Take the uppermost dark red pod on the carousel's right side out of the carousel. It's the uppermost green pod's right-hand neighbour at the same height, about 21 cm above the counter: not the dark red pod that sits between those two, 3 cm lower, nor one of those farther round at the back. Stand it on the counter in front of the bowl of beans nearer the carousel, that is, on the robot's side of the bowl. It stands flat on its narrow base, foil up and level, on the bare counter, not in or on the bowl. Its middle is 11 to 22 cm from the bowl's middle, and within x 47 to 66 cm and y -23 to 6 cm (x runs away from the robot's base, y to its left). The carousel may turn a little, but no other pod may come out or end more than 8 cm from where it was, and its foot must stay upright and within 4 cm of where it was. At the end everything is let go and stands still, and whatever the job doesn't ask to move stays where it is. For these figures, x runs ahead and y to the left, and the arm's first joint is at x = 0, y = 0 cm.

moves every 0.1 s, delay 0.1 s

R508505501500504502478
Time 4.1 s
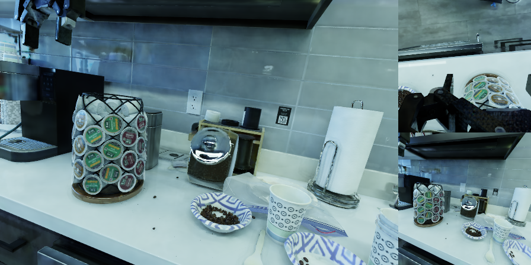C512 R430491341504599484409510540088e404424235

R515510502500508504478
R526517504499515507480
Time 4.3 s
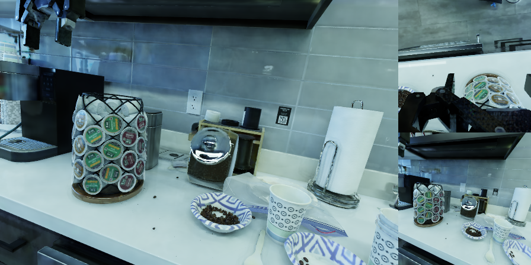C512 R431491341504599484409510540081e404424235

R532523507499521510491
R534525510500525511500
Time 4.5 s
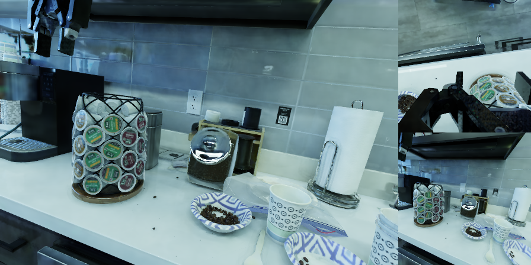C512 R435494341500598483412508546066e406424237

R533524513500526512500
R529521515500526512500
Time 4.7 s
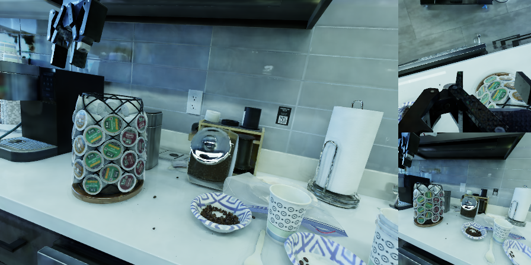C512 R441498341493598482418504556066e408424239

R527518516500526512500
R526516518500526511500
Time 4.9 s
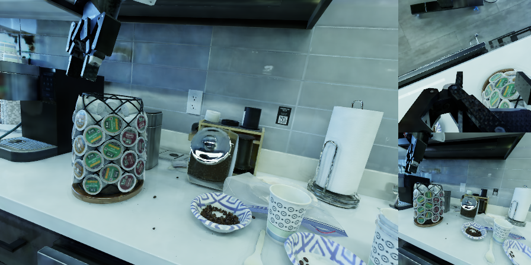C512 R446502342485597483425500566066e411425242

R526516519500527511500
R525515520500526511500
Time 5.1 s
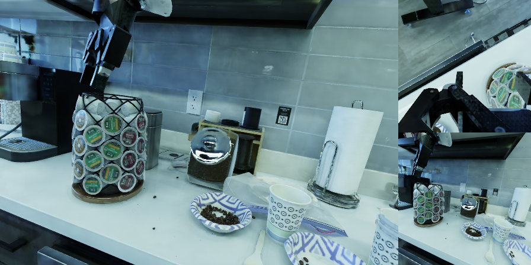C512 R451505343478596485434496575066e414426245

R525515521500526511500
R525514522499526512500
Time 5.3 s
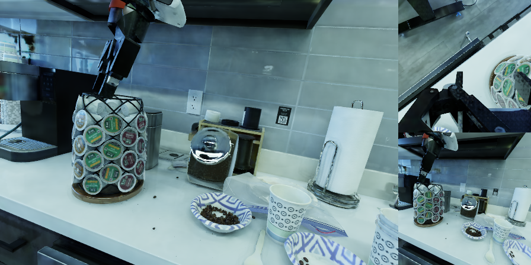C512 R454508344471595488444494583066e417427248

R525514523499526512500
R525514525499526512500
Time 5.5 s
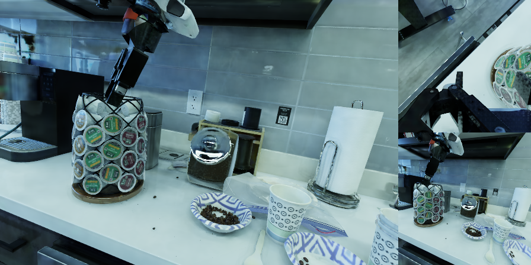C512 R458511346465593492456491589066e421428251

R525514527499526511500
R524514530499527511500
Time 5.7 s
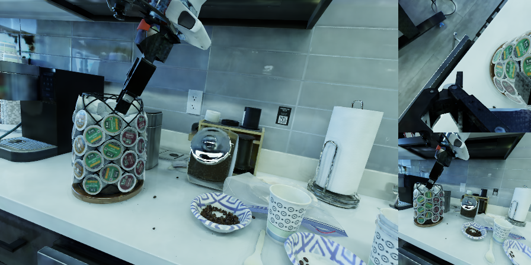C512 R462514348459591496468490594066e424429253

R523514533499527511500
R521513537499527512500
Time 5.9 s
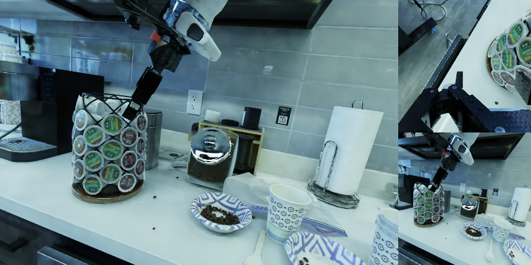C512 R466517352454589501481489597066e427431256

R520512539499526512500
R516510542499525511500
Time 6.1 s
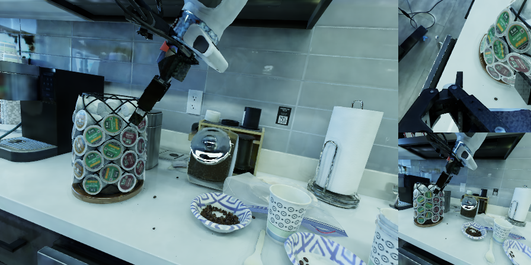C512 R468519356450586507494489599066e430433259

R512508542499523510500
R509504539499519509500
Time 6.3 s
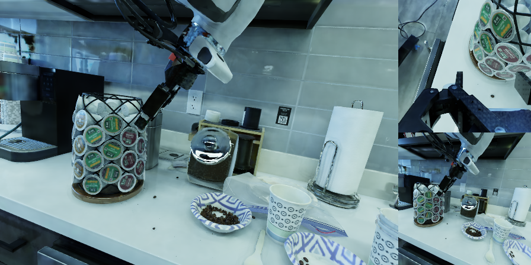C512 R471521361446583513506489599066e433435261

R505501534499515507500
R502498530500512505500
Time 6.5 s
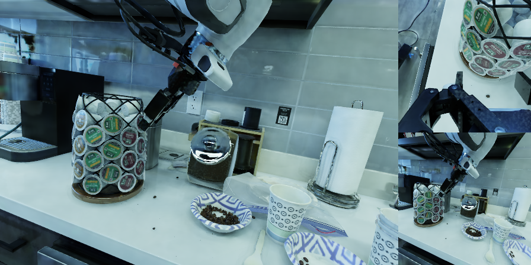C512 R471523365444581517515490598066e435437264

R500496526500509504500
R499496523500508503500
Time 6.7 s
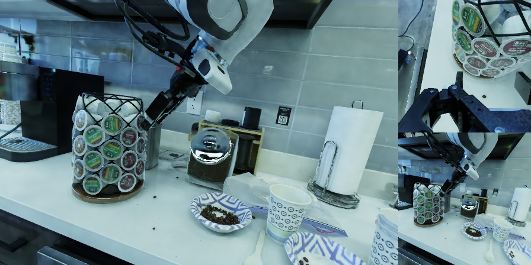C512 R472523368444580519520491597066e436438265

R498496521500507503500
R498497520500506503500
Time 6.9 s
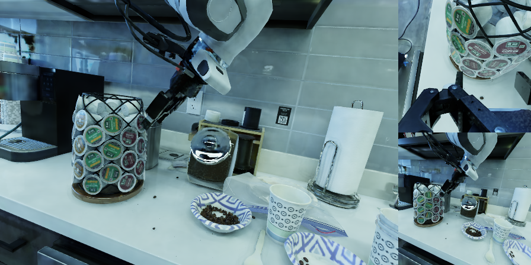C512 R472523371443580521523491597066e437439266

R498497519500506503500
R499497519500506503500
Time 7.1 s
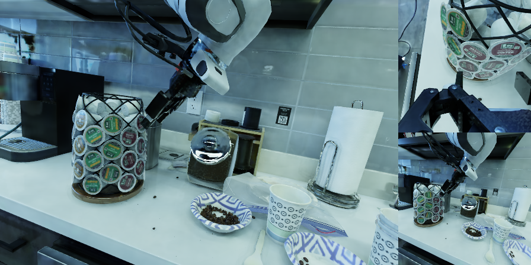C512 R471523372443579522525491596066e437439266

R499497517500505503500
R499497514500504502500
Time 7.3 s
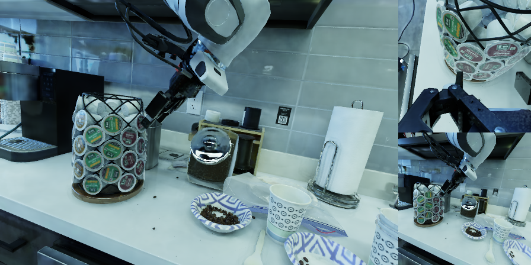C512 R471523374443579523526492596066e437440267

R500497512501503502500
R500497510501503501500
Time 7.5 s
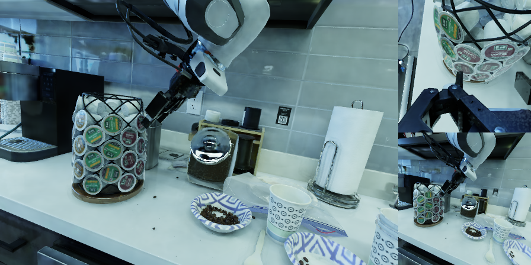C512 R471523374443579523527492596066e437440267

R500496510501503501500
R499496509500503501500
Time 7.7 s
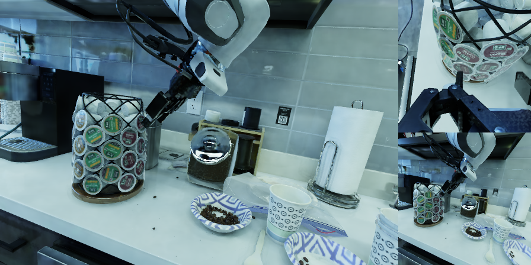C512 R471523375443579523528492596066e438440267

R499497507
R500499505
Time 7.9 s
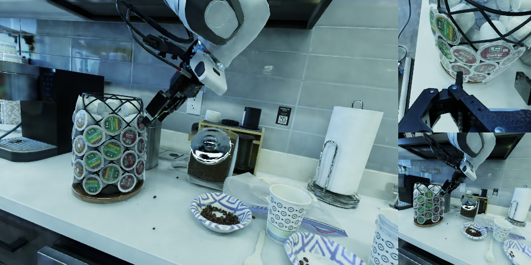C512 R471523376443578524529492595066e438440267

R500500503
hold
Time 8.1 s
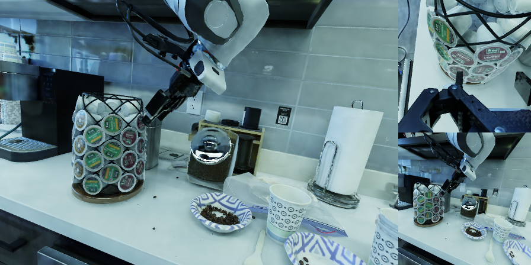C512 R471522377443578525530492595066e438440268

hold
hold
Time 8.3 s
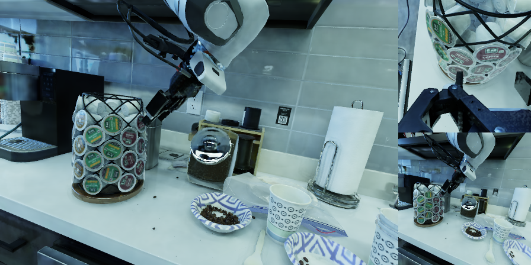C512 R471523377443578525530492595066e438441268

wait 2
R495501505500499500500
R489502511500498500500
R485505513
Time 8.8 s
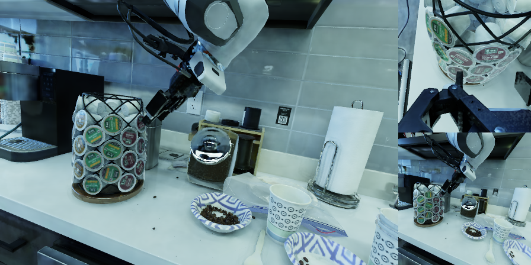C512 R471522378443578525530492595066e438441268

R485508512
R487510509
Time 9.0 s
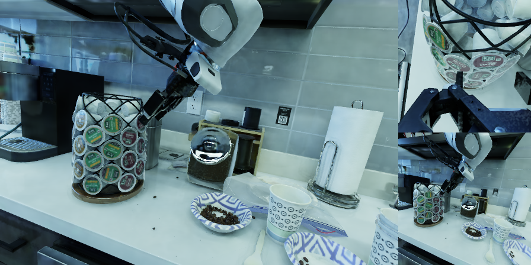C512 R468523380442578524529492595066e437441269

R493507504
R495507502
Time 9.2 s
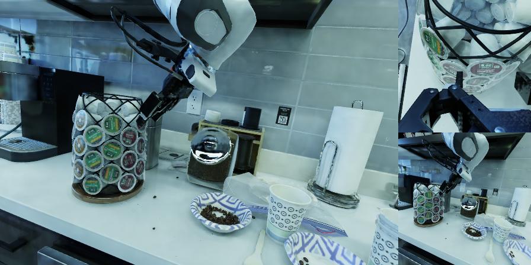C512 R466524381442578524528492596066e437442270

R495506500
R494507500
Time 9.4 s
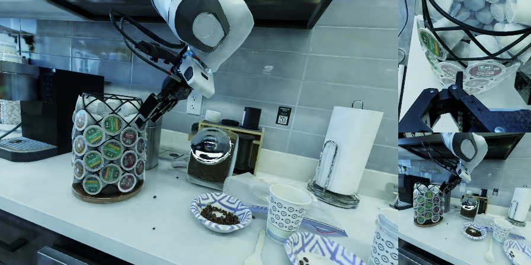C512 R465525382442578524528492596066e437442271

R492508500
R491508499
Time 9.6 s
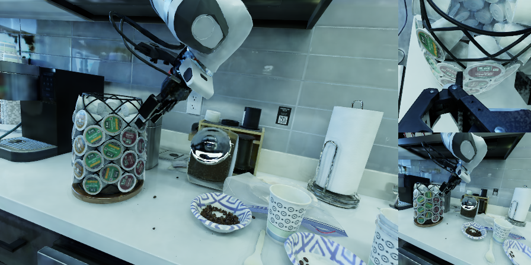C512 R465526383442578524528492596066e437442271

R492507498
R494505497
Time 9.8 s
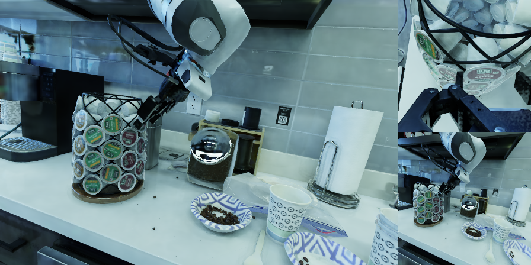C512 R464527383442578524528492596066e437442271

R496504496
R497503496
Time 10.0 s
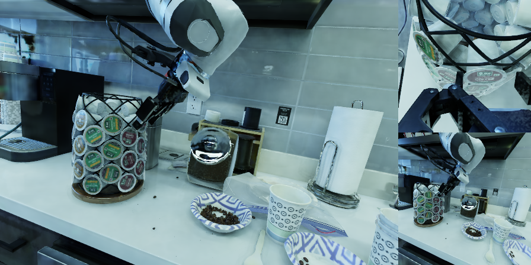C512 R463527383442578524528492596066e437442271

R497502495
R497502495
R497502495
R497501496
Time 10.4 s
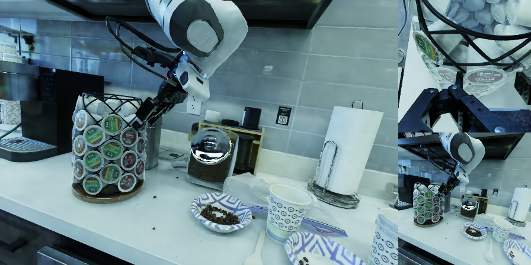C512 R463528383442578524528492596066e437442271

R498500496
R498498497
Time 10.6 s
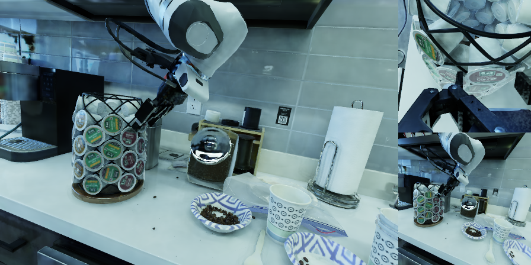C512 R463528383442578523529492596066e437442271

R499497497
R499497497
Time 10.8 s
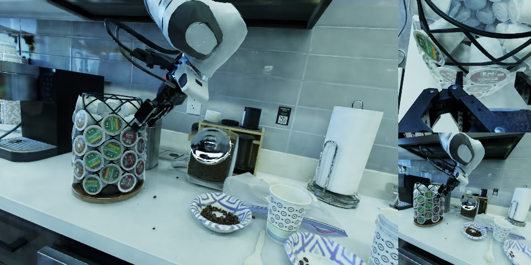C512 R463529383442578524529493596066e437442271

R500498498
hold
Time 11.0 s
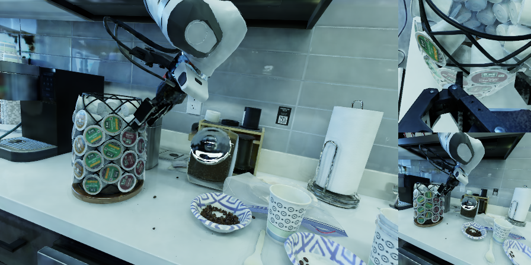C512 R463528382442578524529492595066e436442271

hold
hold
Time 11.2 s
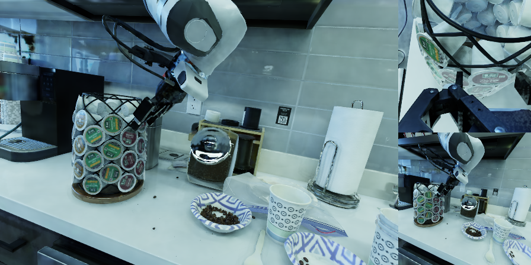C512 R462528382442578524529492595066e436441270

hold
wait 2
R501500501501499500460
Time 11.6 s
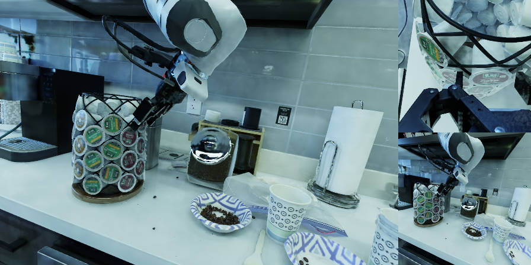C512 R462528382442578524529492595066e436441270

R501500501501499500460
R501500501501499500460
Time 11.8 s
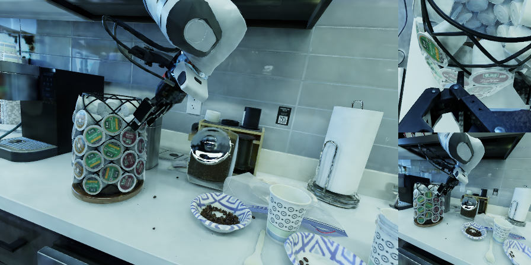C512 R462528382442578524528492596059e436441270

R501500501500500501460
R501500501500500501460
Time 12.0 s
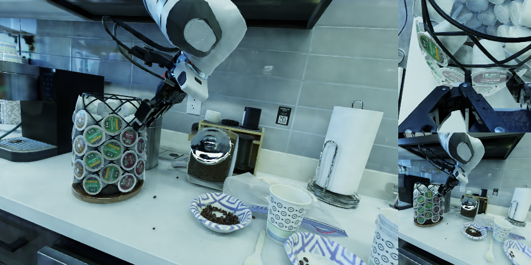C512 R462528382442578524528492596047e436441270

R501500500500500501460
R501501500500500500460
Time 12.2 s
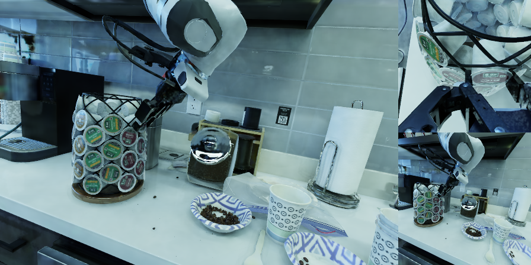C512 R463528382442578524528491596047e436441270

hold
hold
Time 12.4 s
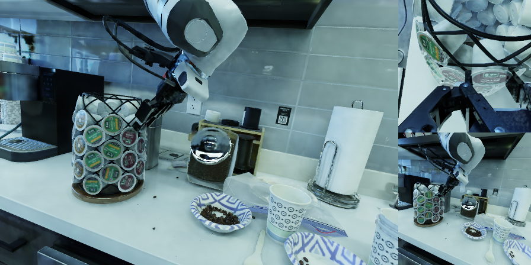C512 R463528382442578524528491596047e436441270

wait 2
R502500500
R505500499
R508499498
R510499497
R511498497
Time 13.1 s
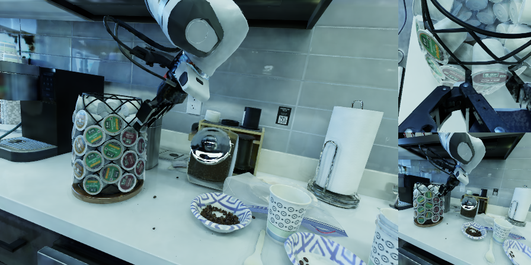C512 R464528382442578524528491595047e436441270

R511498497
R511498497
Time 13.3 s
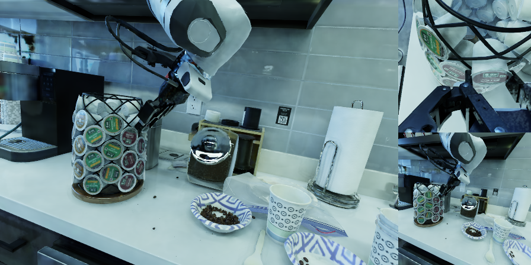C512 R465528381443578525529491595047e437441270

R511498497
R511497497
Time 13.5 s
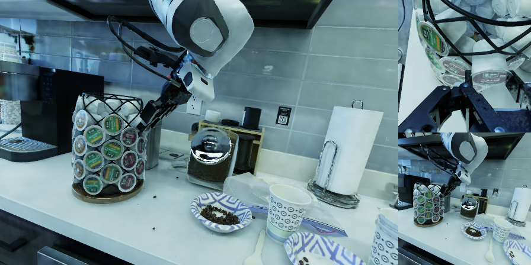C512 R466527381443578525529490595047e437441270

R510497497
R510497497
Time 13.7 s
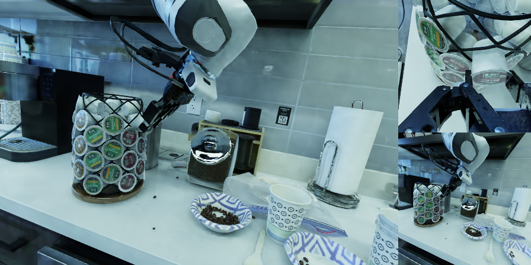C512 R468527381443578526529490595047e438442270

R510497497
R510497496
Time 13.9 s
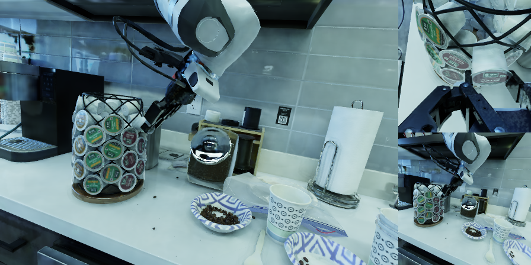C512 R469527380443578526530490595047e438442270

R511497496
R510497496498498501490
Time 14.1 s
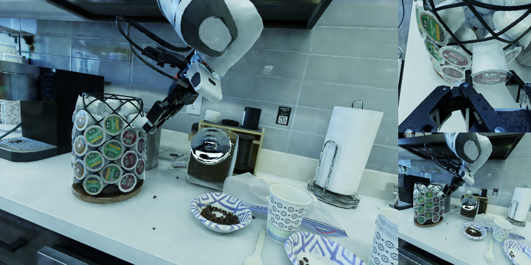C512 R471527380443578526530490595047e439442270

R508497496498498501490
R505498497498498501490
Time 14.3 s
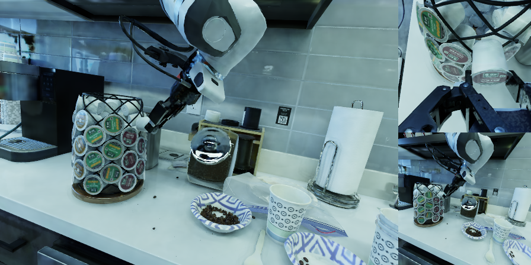C512 R472527380443578526530490595047e439443270

R503498498
R502498498
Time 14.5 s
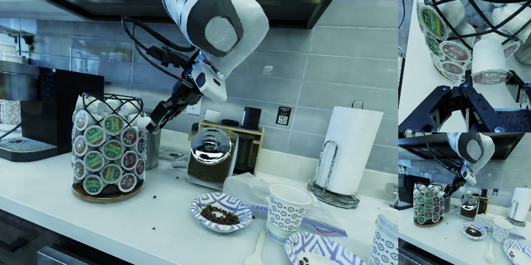C512 R472527380442578526530490595047e440443270

R501498498
R502498498
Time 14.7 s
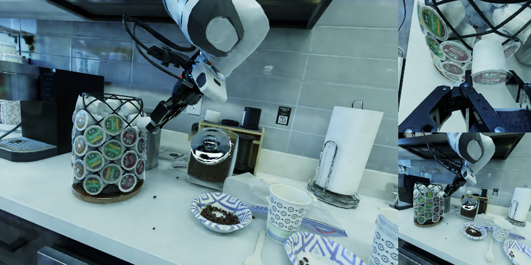C512 R472527380442577525529491595047e440443270

R502500498
R502501498
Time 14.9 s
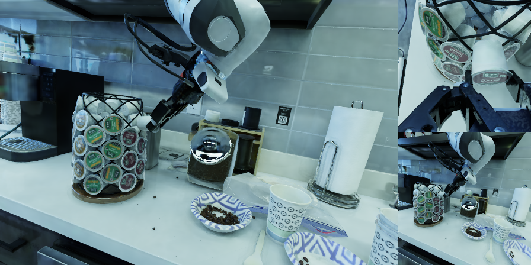C512 R472526380441577525529491595047e440444271

R501502498
R501501499
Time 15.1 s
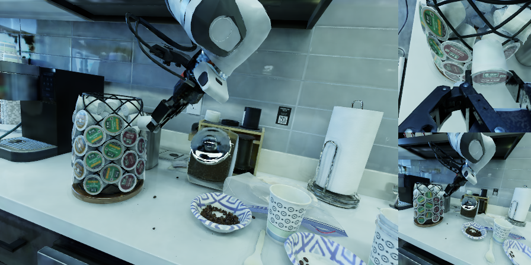C512 R473526379441577524528491596047e440444271

hold
hold
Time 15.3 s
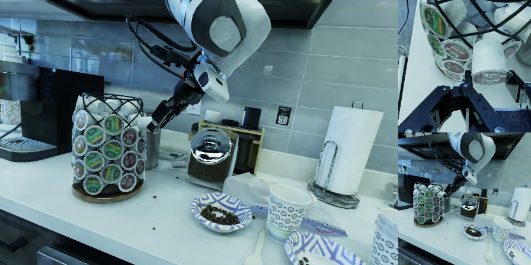C512 R473526379441578524528491596047e441444271

hold
hold
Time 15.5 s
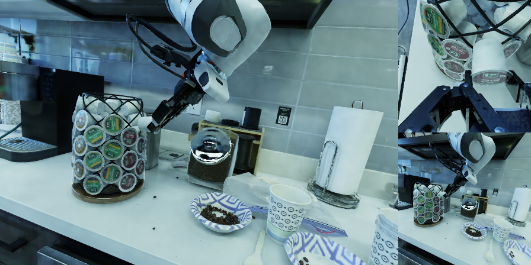C512 R473526379442578524528491596047e441444271

hold
R506500492499500496490
R512501483499499493490
R520502473498498486490
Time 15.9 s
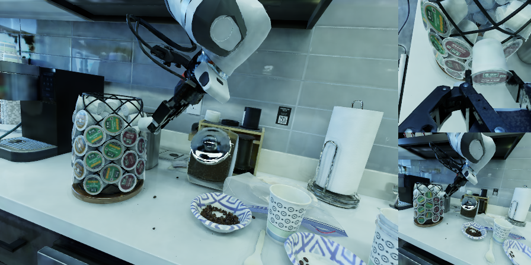C512 R474527378443579523527492596047e441444271

R524502465498497479490
R523503462499496475490
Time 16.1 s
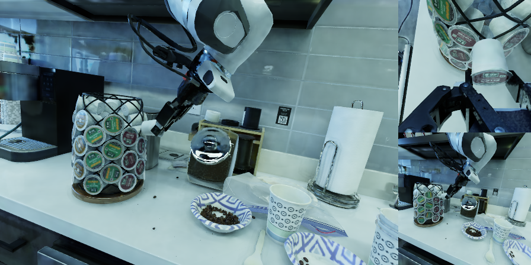C512 R478528375447583520525493596047e440443270

R518504461499495473490
R513507461499494472490
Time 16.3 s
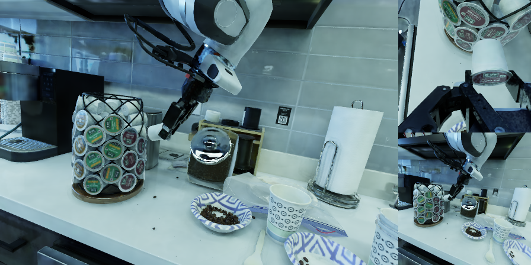C512 R483529370458589517523493597047e438440268

R510509461499494472490
R508512462499494473490
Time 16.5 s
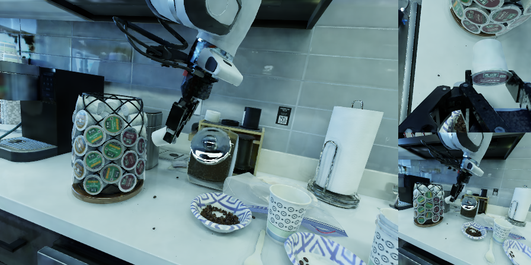C512 R487530366470594514519492598047e434437265

R507513462499494474490
R507515462499495474490
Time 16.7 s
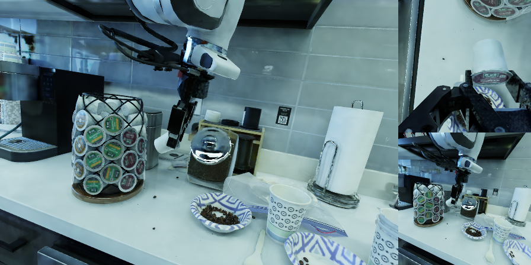C512 R489532362483598511515491599047e430434261

R506515463499495473490
R504517464499495473490
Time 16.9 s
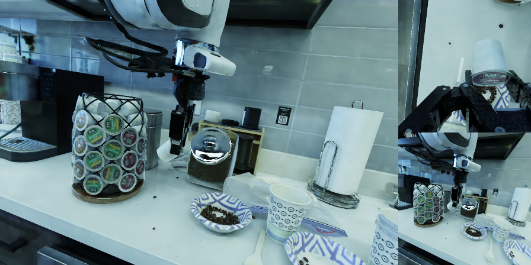C512 R492534357496600509511492599047e427432258

R502518465500494473490
R500520467500494474490
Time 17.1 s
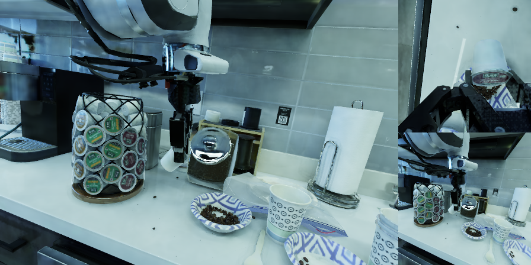C512 R495537353511599506507493599047e425430256

R498522468500494475490
R496525471500494475490
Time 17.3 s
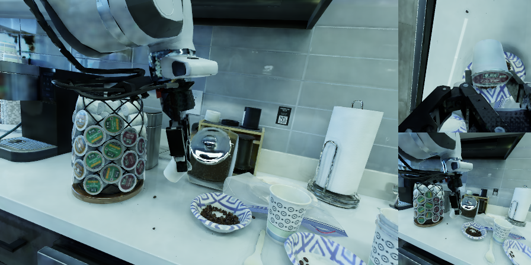C512 R497540349525597505504494600047e423429253

R495527474500493476490
R493531478500493477490
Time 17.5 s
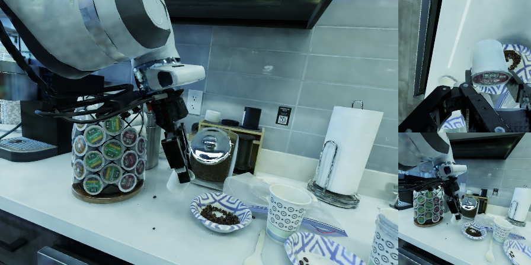C512 R499544345539592503501497600047e422429252

R491534481500493478490
R489537487500493480490
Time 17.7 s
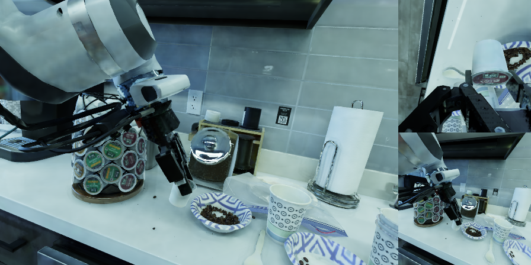C512 R501548341552586502498499600047e422429252

R488538493500494483490
R487532497500495489490
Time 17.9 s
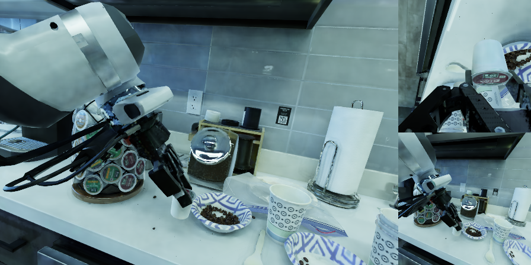C512 R501553339562578503495500600047e423429254

R489529498500497495490
R490524498
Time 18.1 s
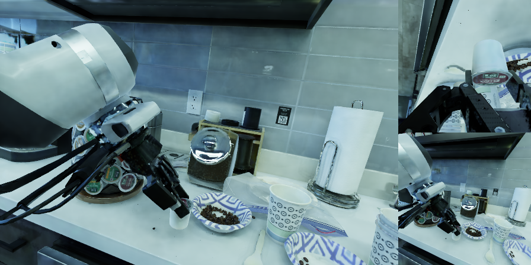C512 R500558339567574505493500600047e424431257

R492521498
R492518499
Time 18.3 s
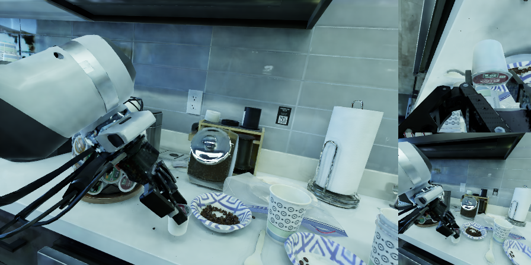C512 R500561339568573505493500600047e425431259

R491516500
R491516500
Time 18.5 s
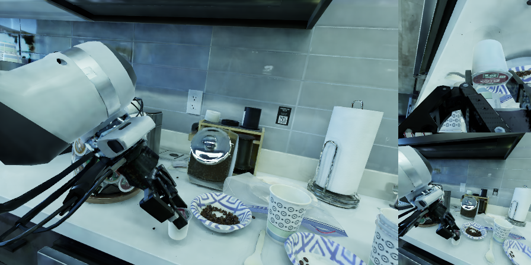C512 R500562339568573505493500600047e425432260

R490516500
R490515500
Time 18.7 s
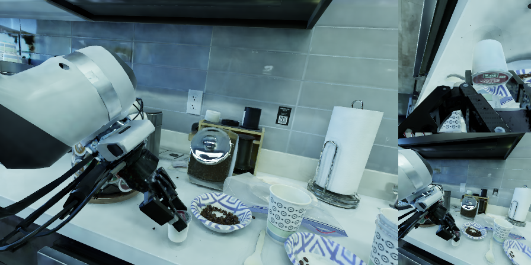C512 R500564339568573505493500600047e426433261

R490514500
R490513500
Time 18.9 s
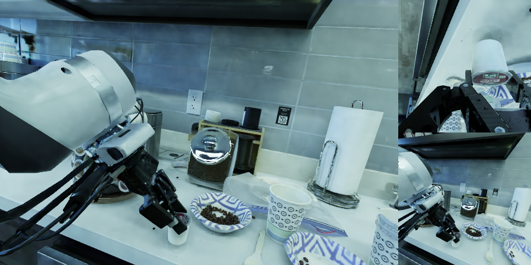C512 R500565339568573505493500600047e426433262

R490511500
R490509500
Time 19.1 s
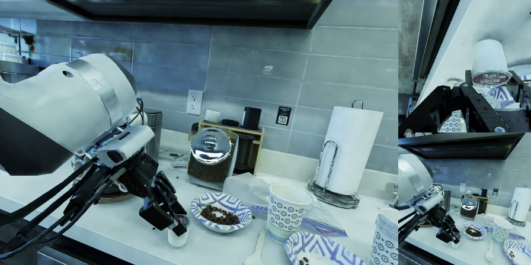C512 R501566339568573505493500600047e427434263

R490507500
R490506499
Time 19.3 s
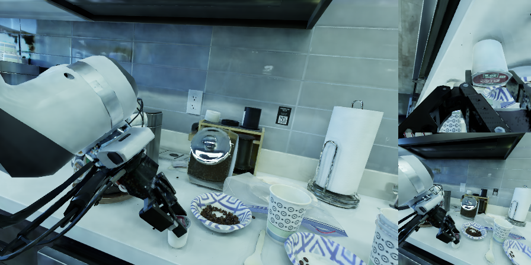C512 R501567339568573505493500600047e427434263

R489506499
R490506499
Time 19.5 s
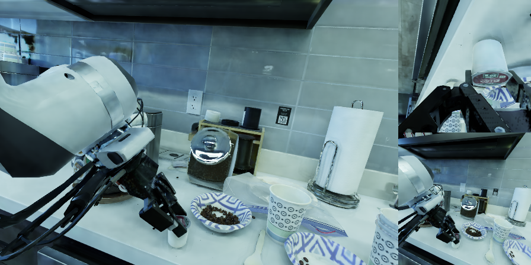C512 R500567339569573505493500600047e427434263

R491505498
R494503497
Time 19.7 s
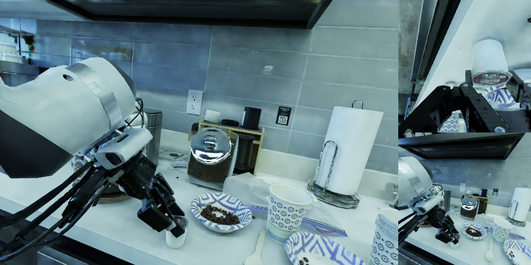C512 R499568339568573505492501600047e427434264

R496501497
R497501497
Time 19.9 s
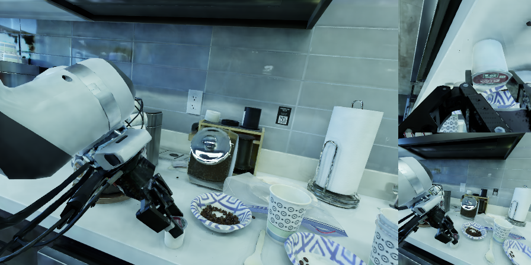C512 R499568339568573505491500600047e427434264

R496501497
R496501497
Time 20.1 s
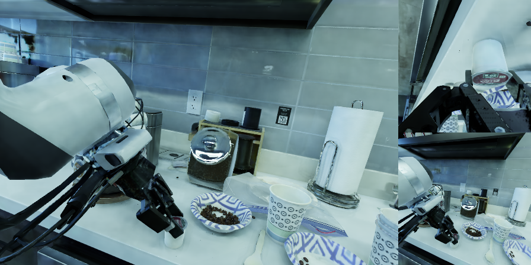C512 R499568339568574506491500600047e427434264

R497501497
R498501497
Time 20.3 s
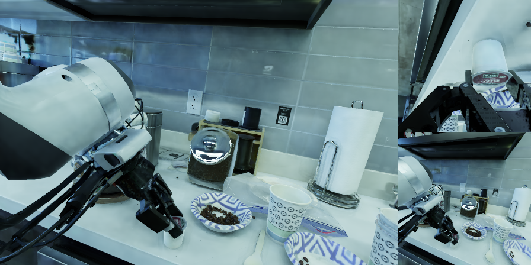C512 R498568339567574506491500600047e427434263

R499501498
hold
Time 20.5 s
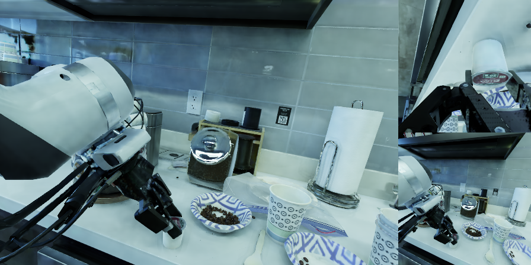C512 R498568339567574506491500600047e427434263

hold
hold
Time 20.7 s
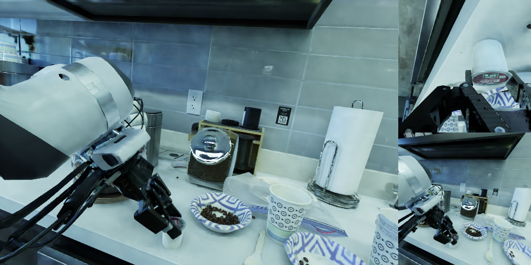C512 R498568339567574506491500600047e426434263

hold
R500501500499500499540
R500500500499500499540
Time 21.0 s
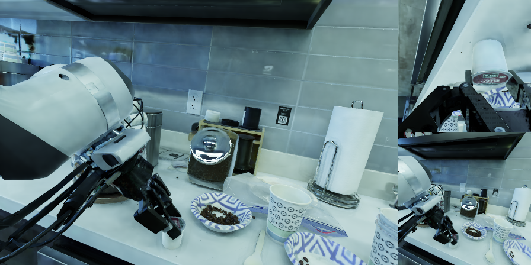C512 R498568339567574506491500600047e426434263

R500500500499500499540
R502497502500500499534
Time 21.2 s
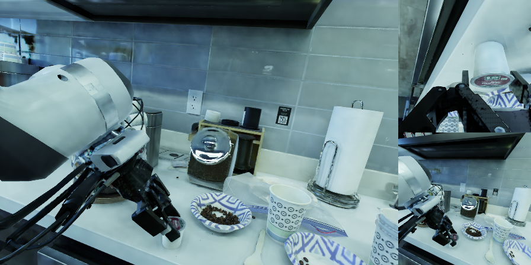C512 R497569338567574506491501600058e426434263

R500489505501500499525
R497482505501500499516
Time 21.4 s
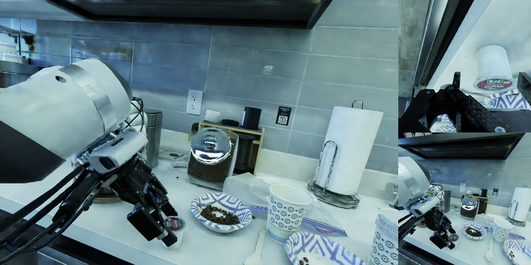C512 R497569337566575505491501600076e426434263

R491465504501500499507
R486448502
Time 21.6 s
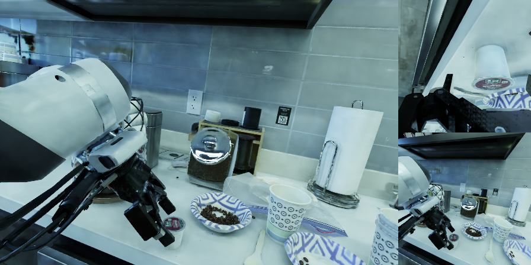C512 R496568338566575506491500600088e426433262

R483432498
R482422494
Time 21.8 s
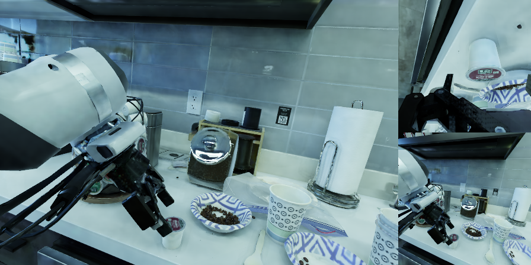C512 R494563340566575507491499600088e424431259

R486438492
R491459490498500498500
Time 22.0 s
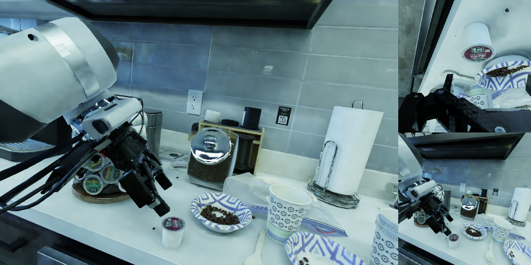C512 R492553341566575508491498600088e420428253

R495480489497501499500
R498492491497501499500
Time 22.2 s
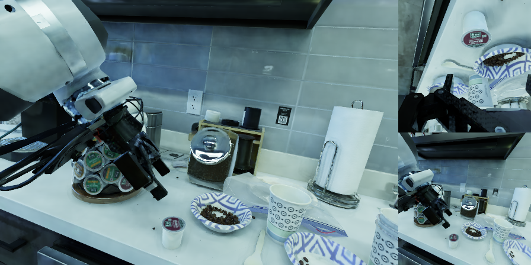C512 R491548340567574508490497599088e417427248

R500495494497501500500
R501493497497501499500
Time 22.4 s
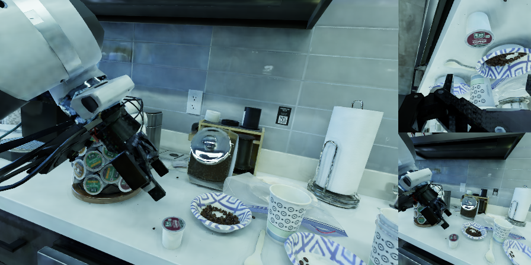C512 R490548339567574508490498600088e417426247

R501492499
R500492501
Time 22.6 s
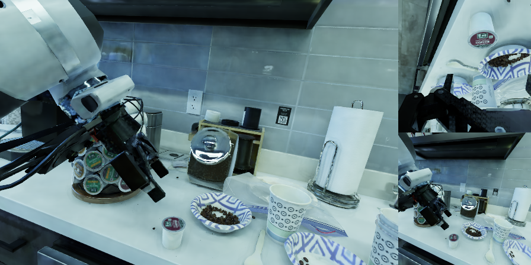C512 R490547338567574506491500600088e417426247

R500494502
R501497502
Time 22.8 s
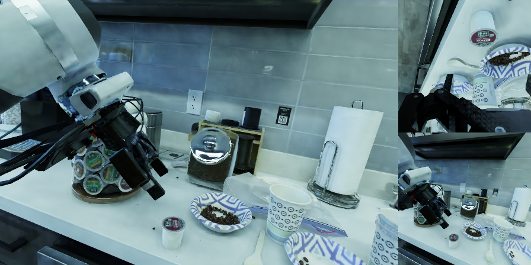C512 R490546338567574506491501600088e416426246

R502499501
R502501501
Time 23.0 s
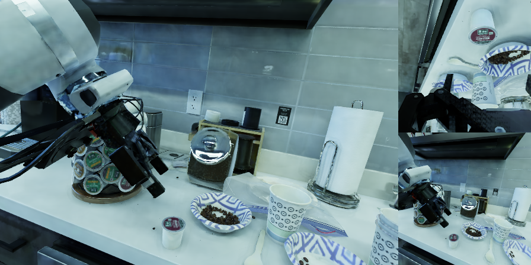C512 R490546338568573506491501600088e416426246

R501501501
R501501501
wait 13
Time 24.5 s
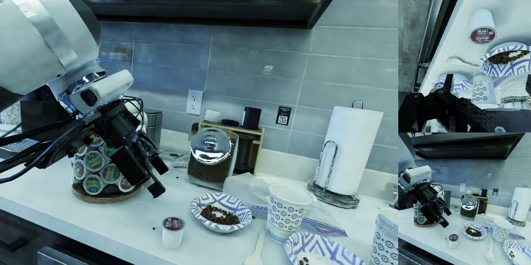C512 R490546338568573505491501600088e416426246

hold
hold
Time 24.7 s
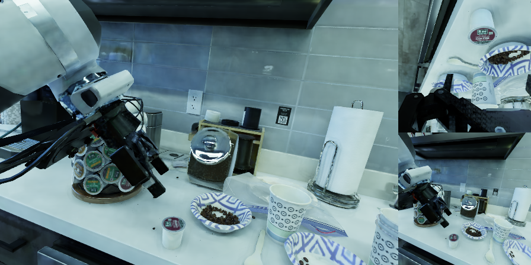C512 R490546338568573505491501600088e416426246

hold
hold
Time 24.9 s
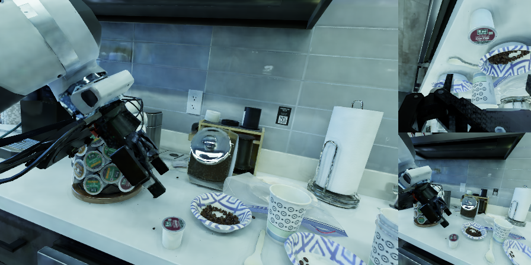C512 R490546338568573505491501600088e416426246

hold
hold
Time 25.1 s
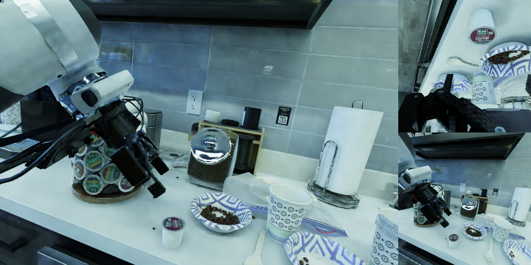C512 R490546338568573505491501600088e416426246

hold
hold
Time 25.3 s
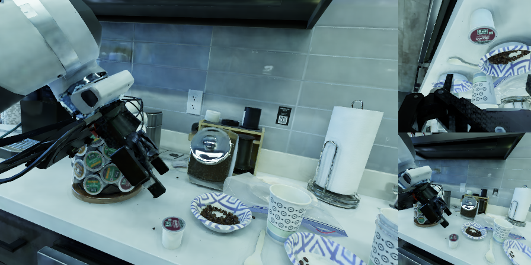C512 R490546338568573505491501600088e416426246

hold
hold
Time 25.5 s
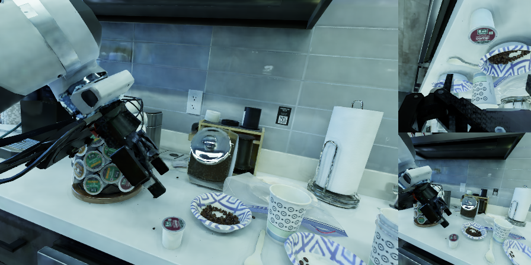C512 R490546338568573505491501600088e416426246

hold
hold
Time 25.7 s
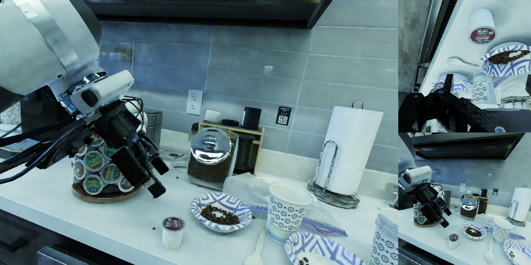C512 R490546338568573505491501600088e416426246

done
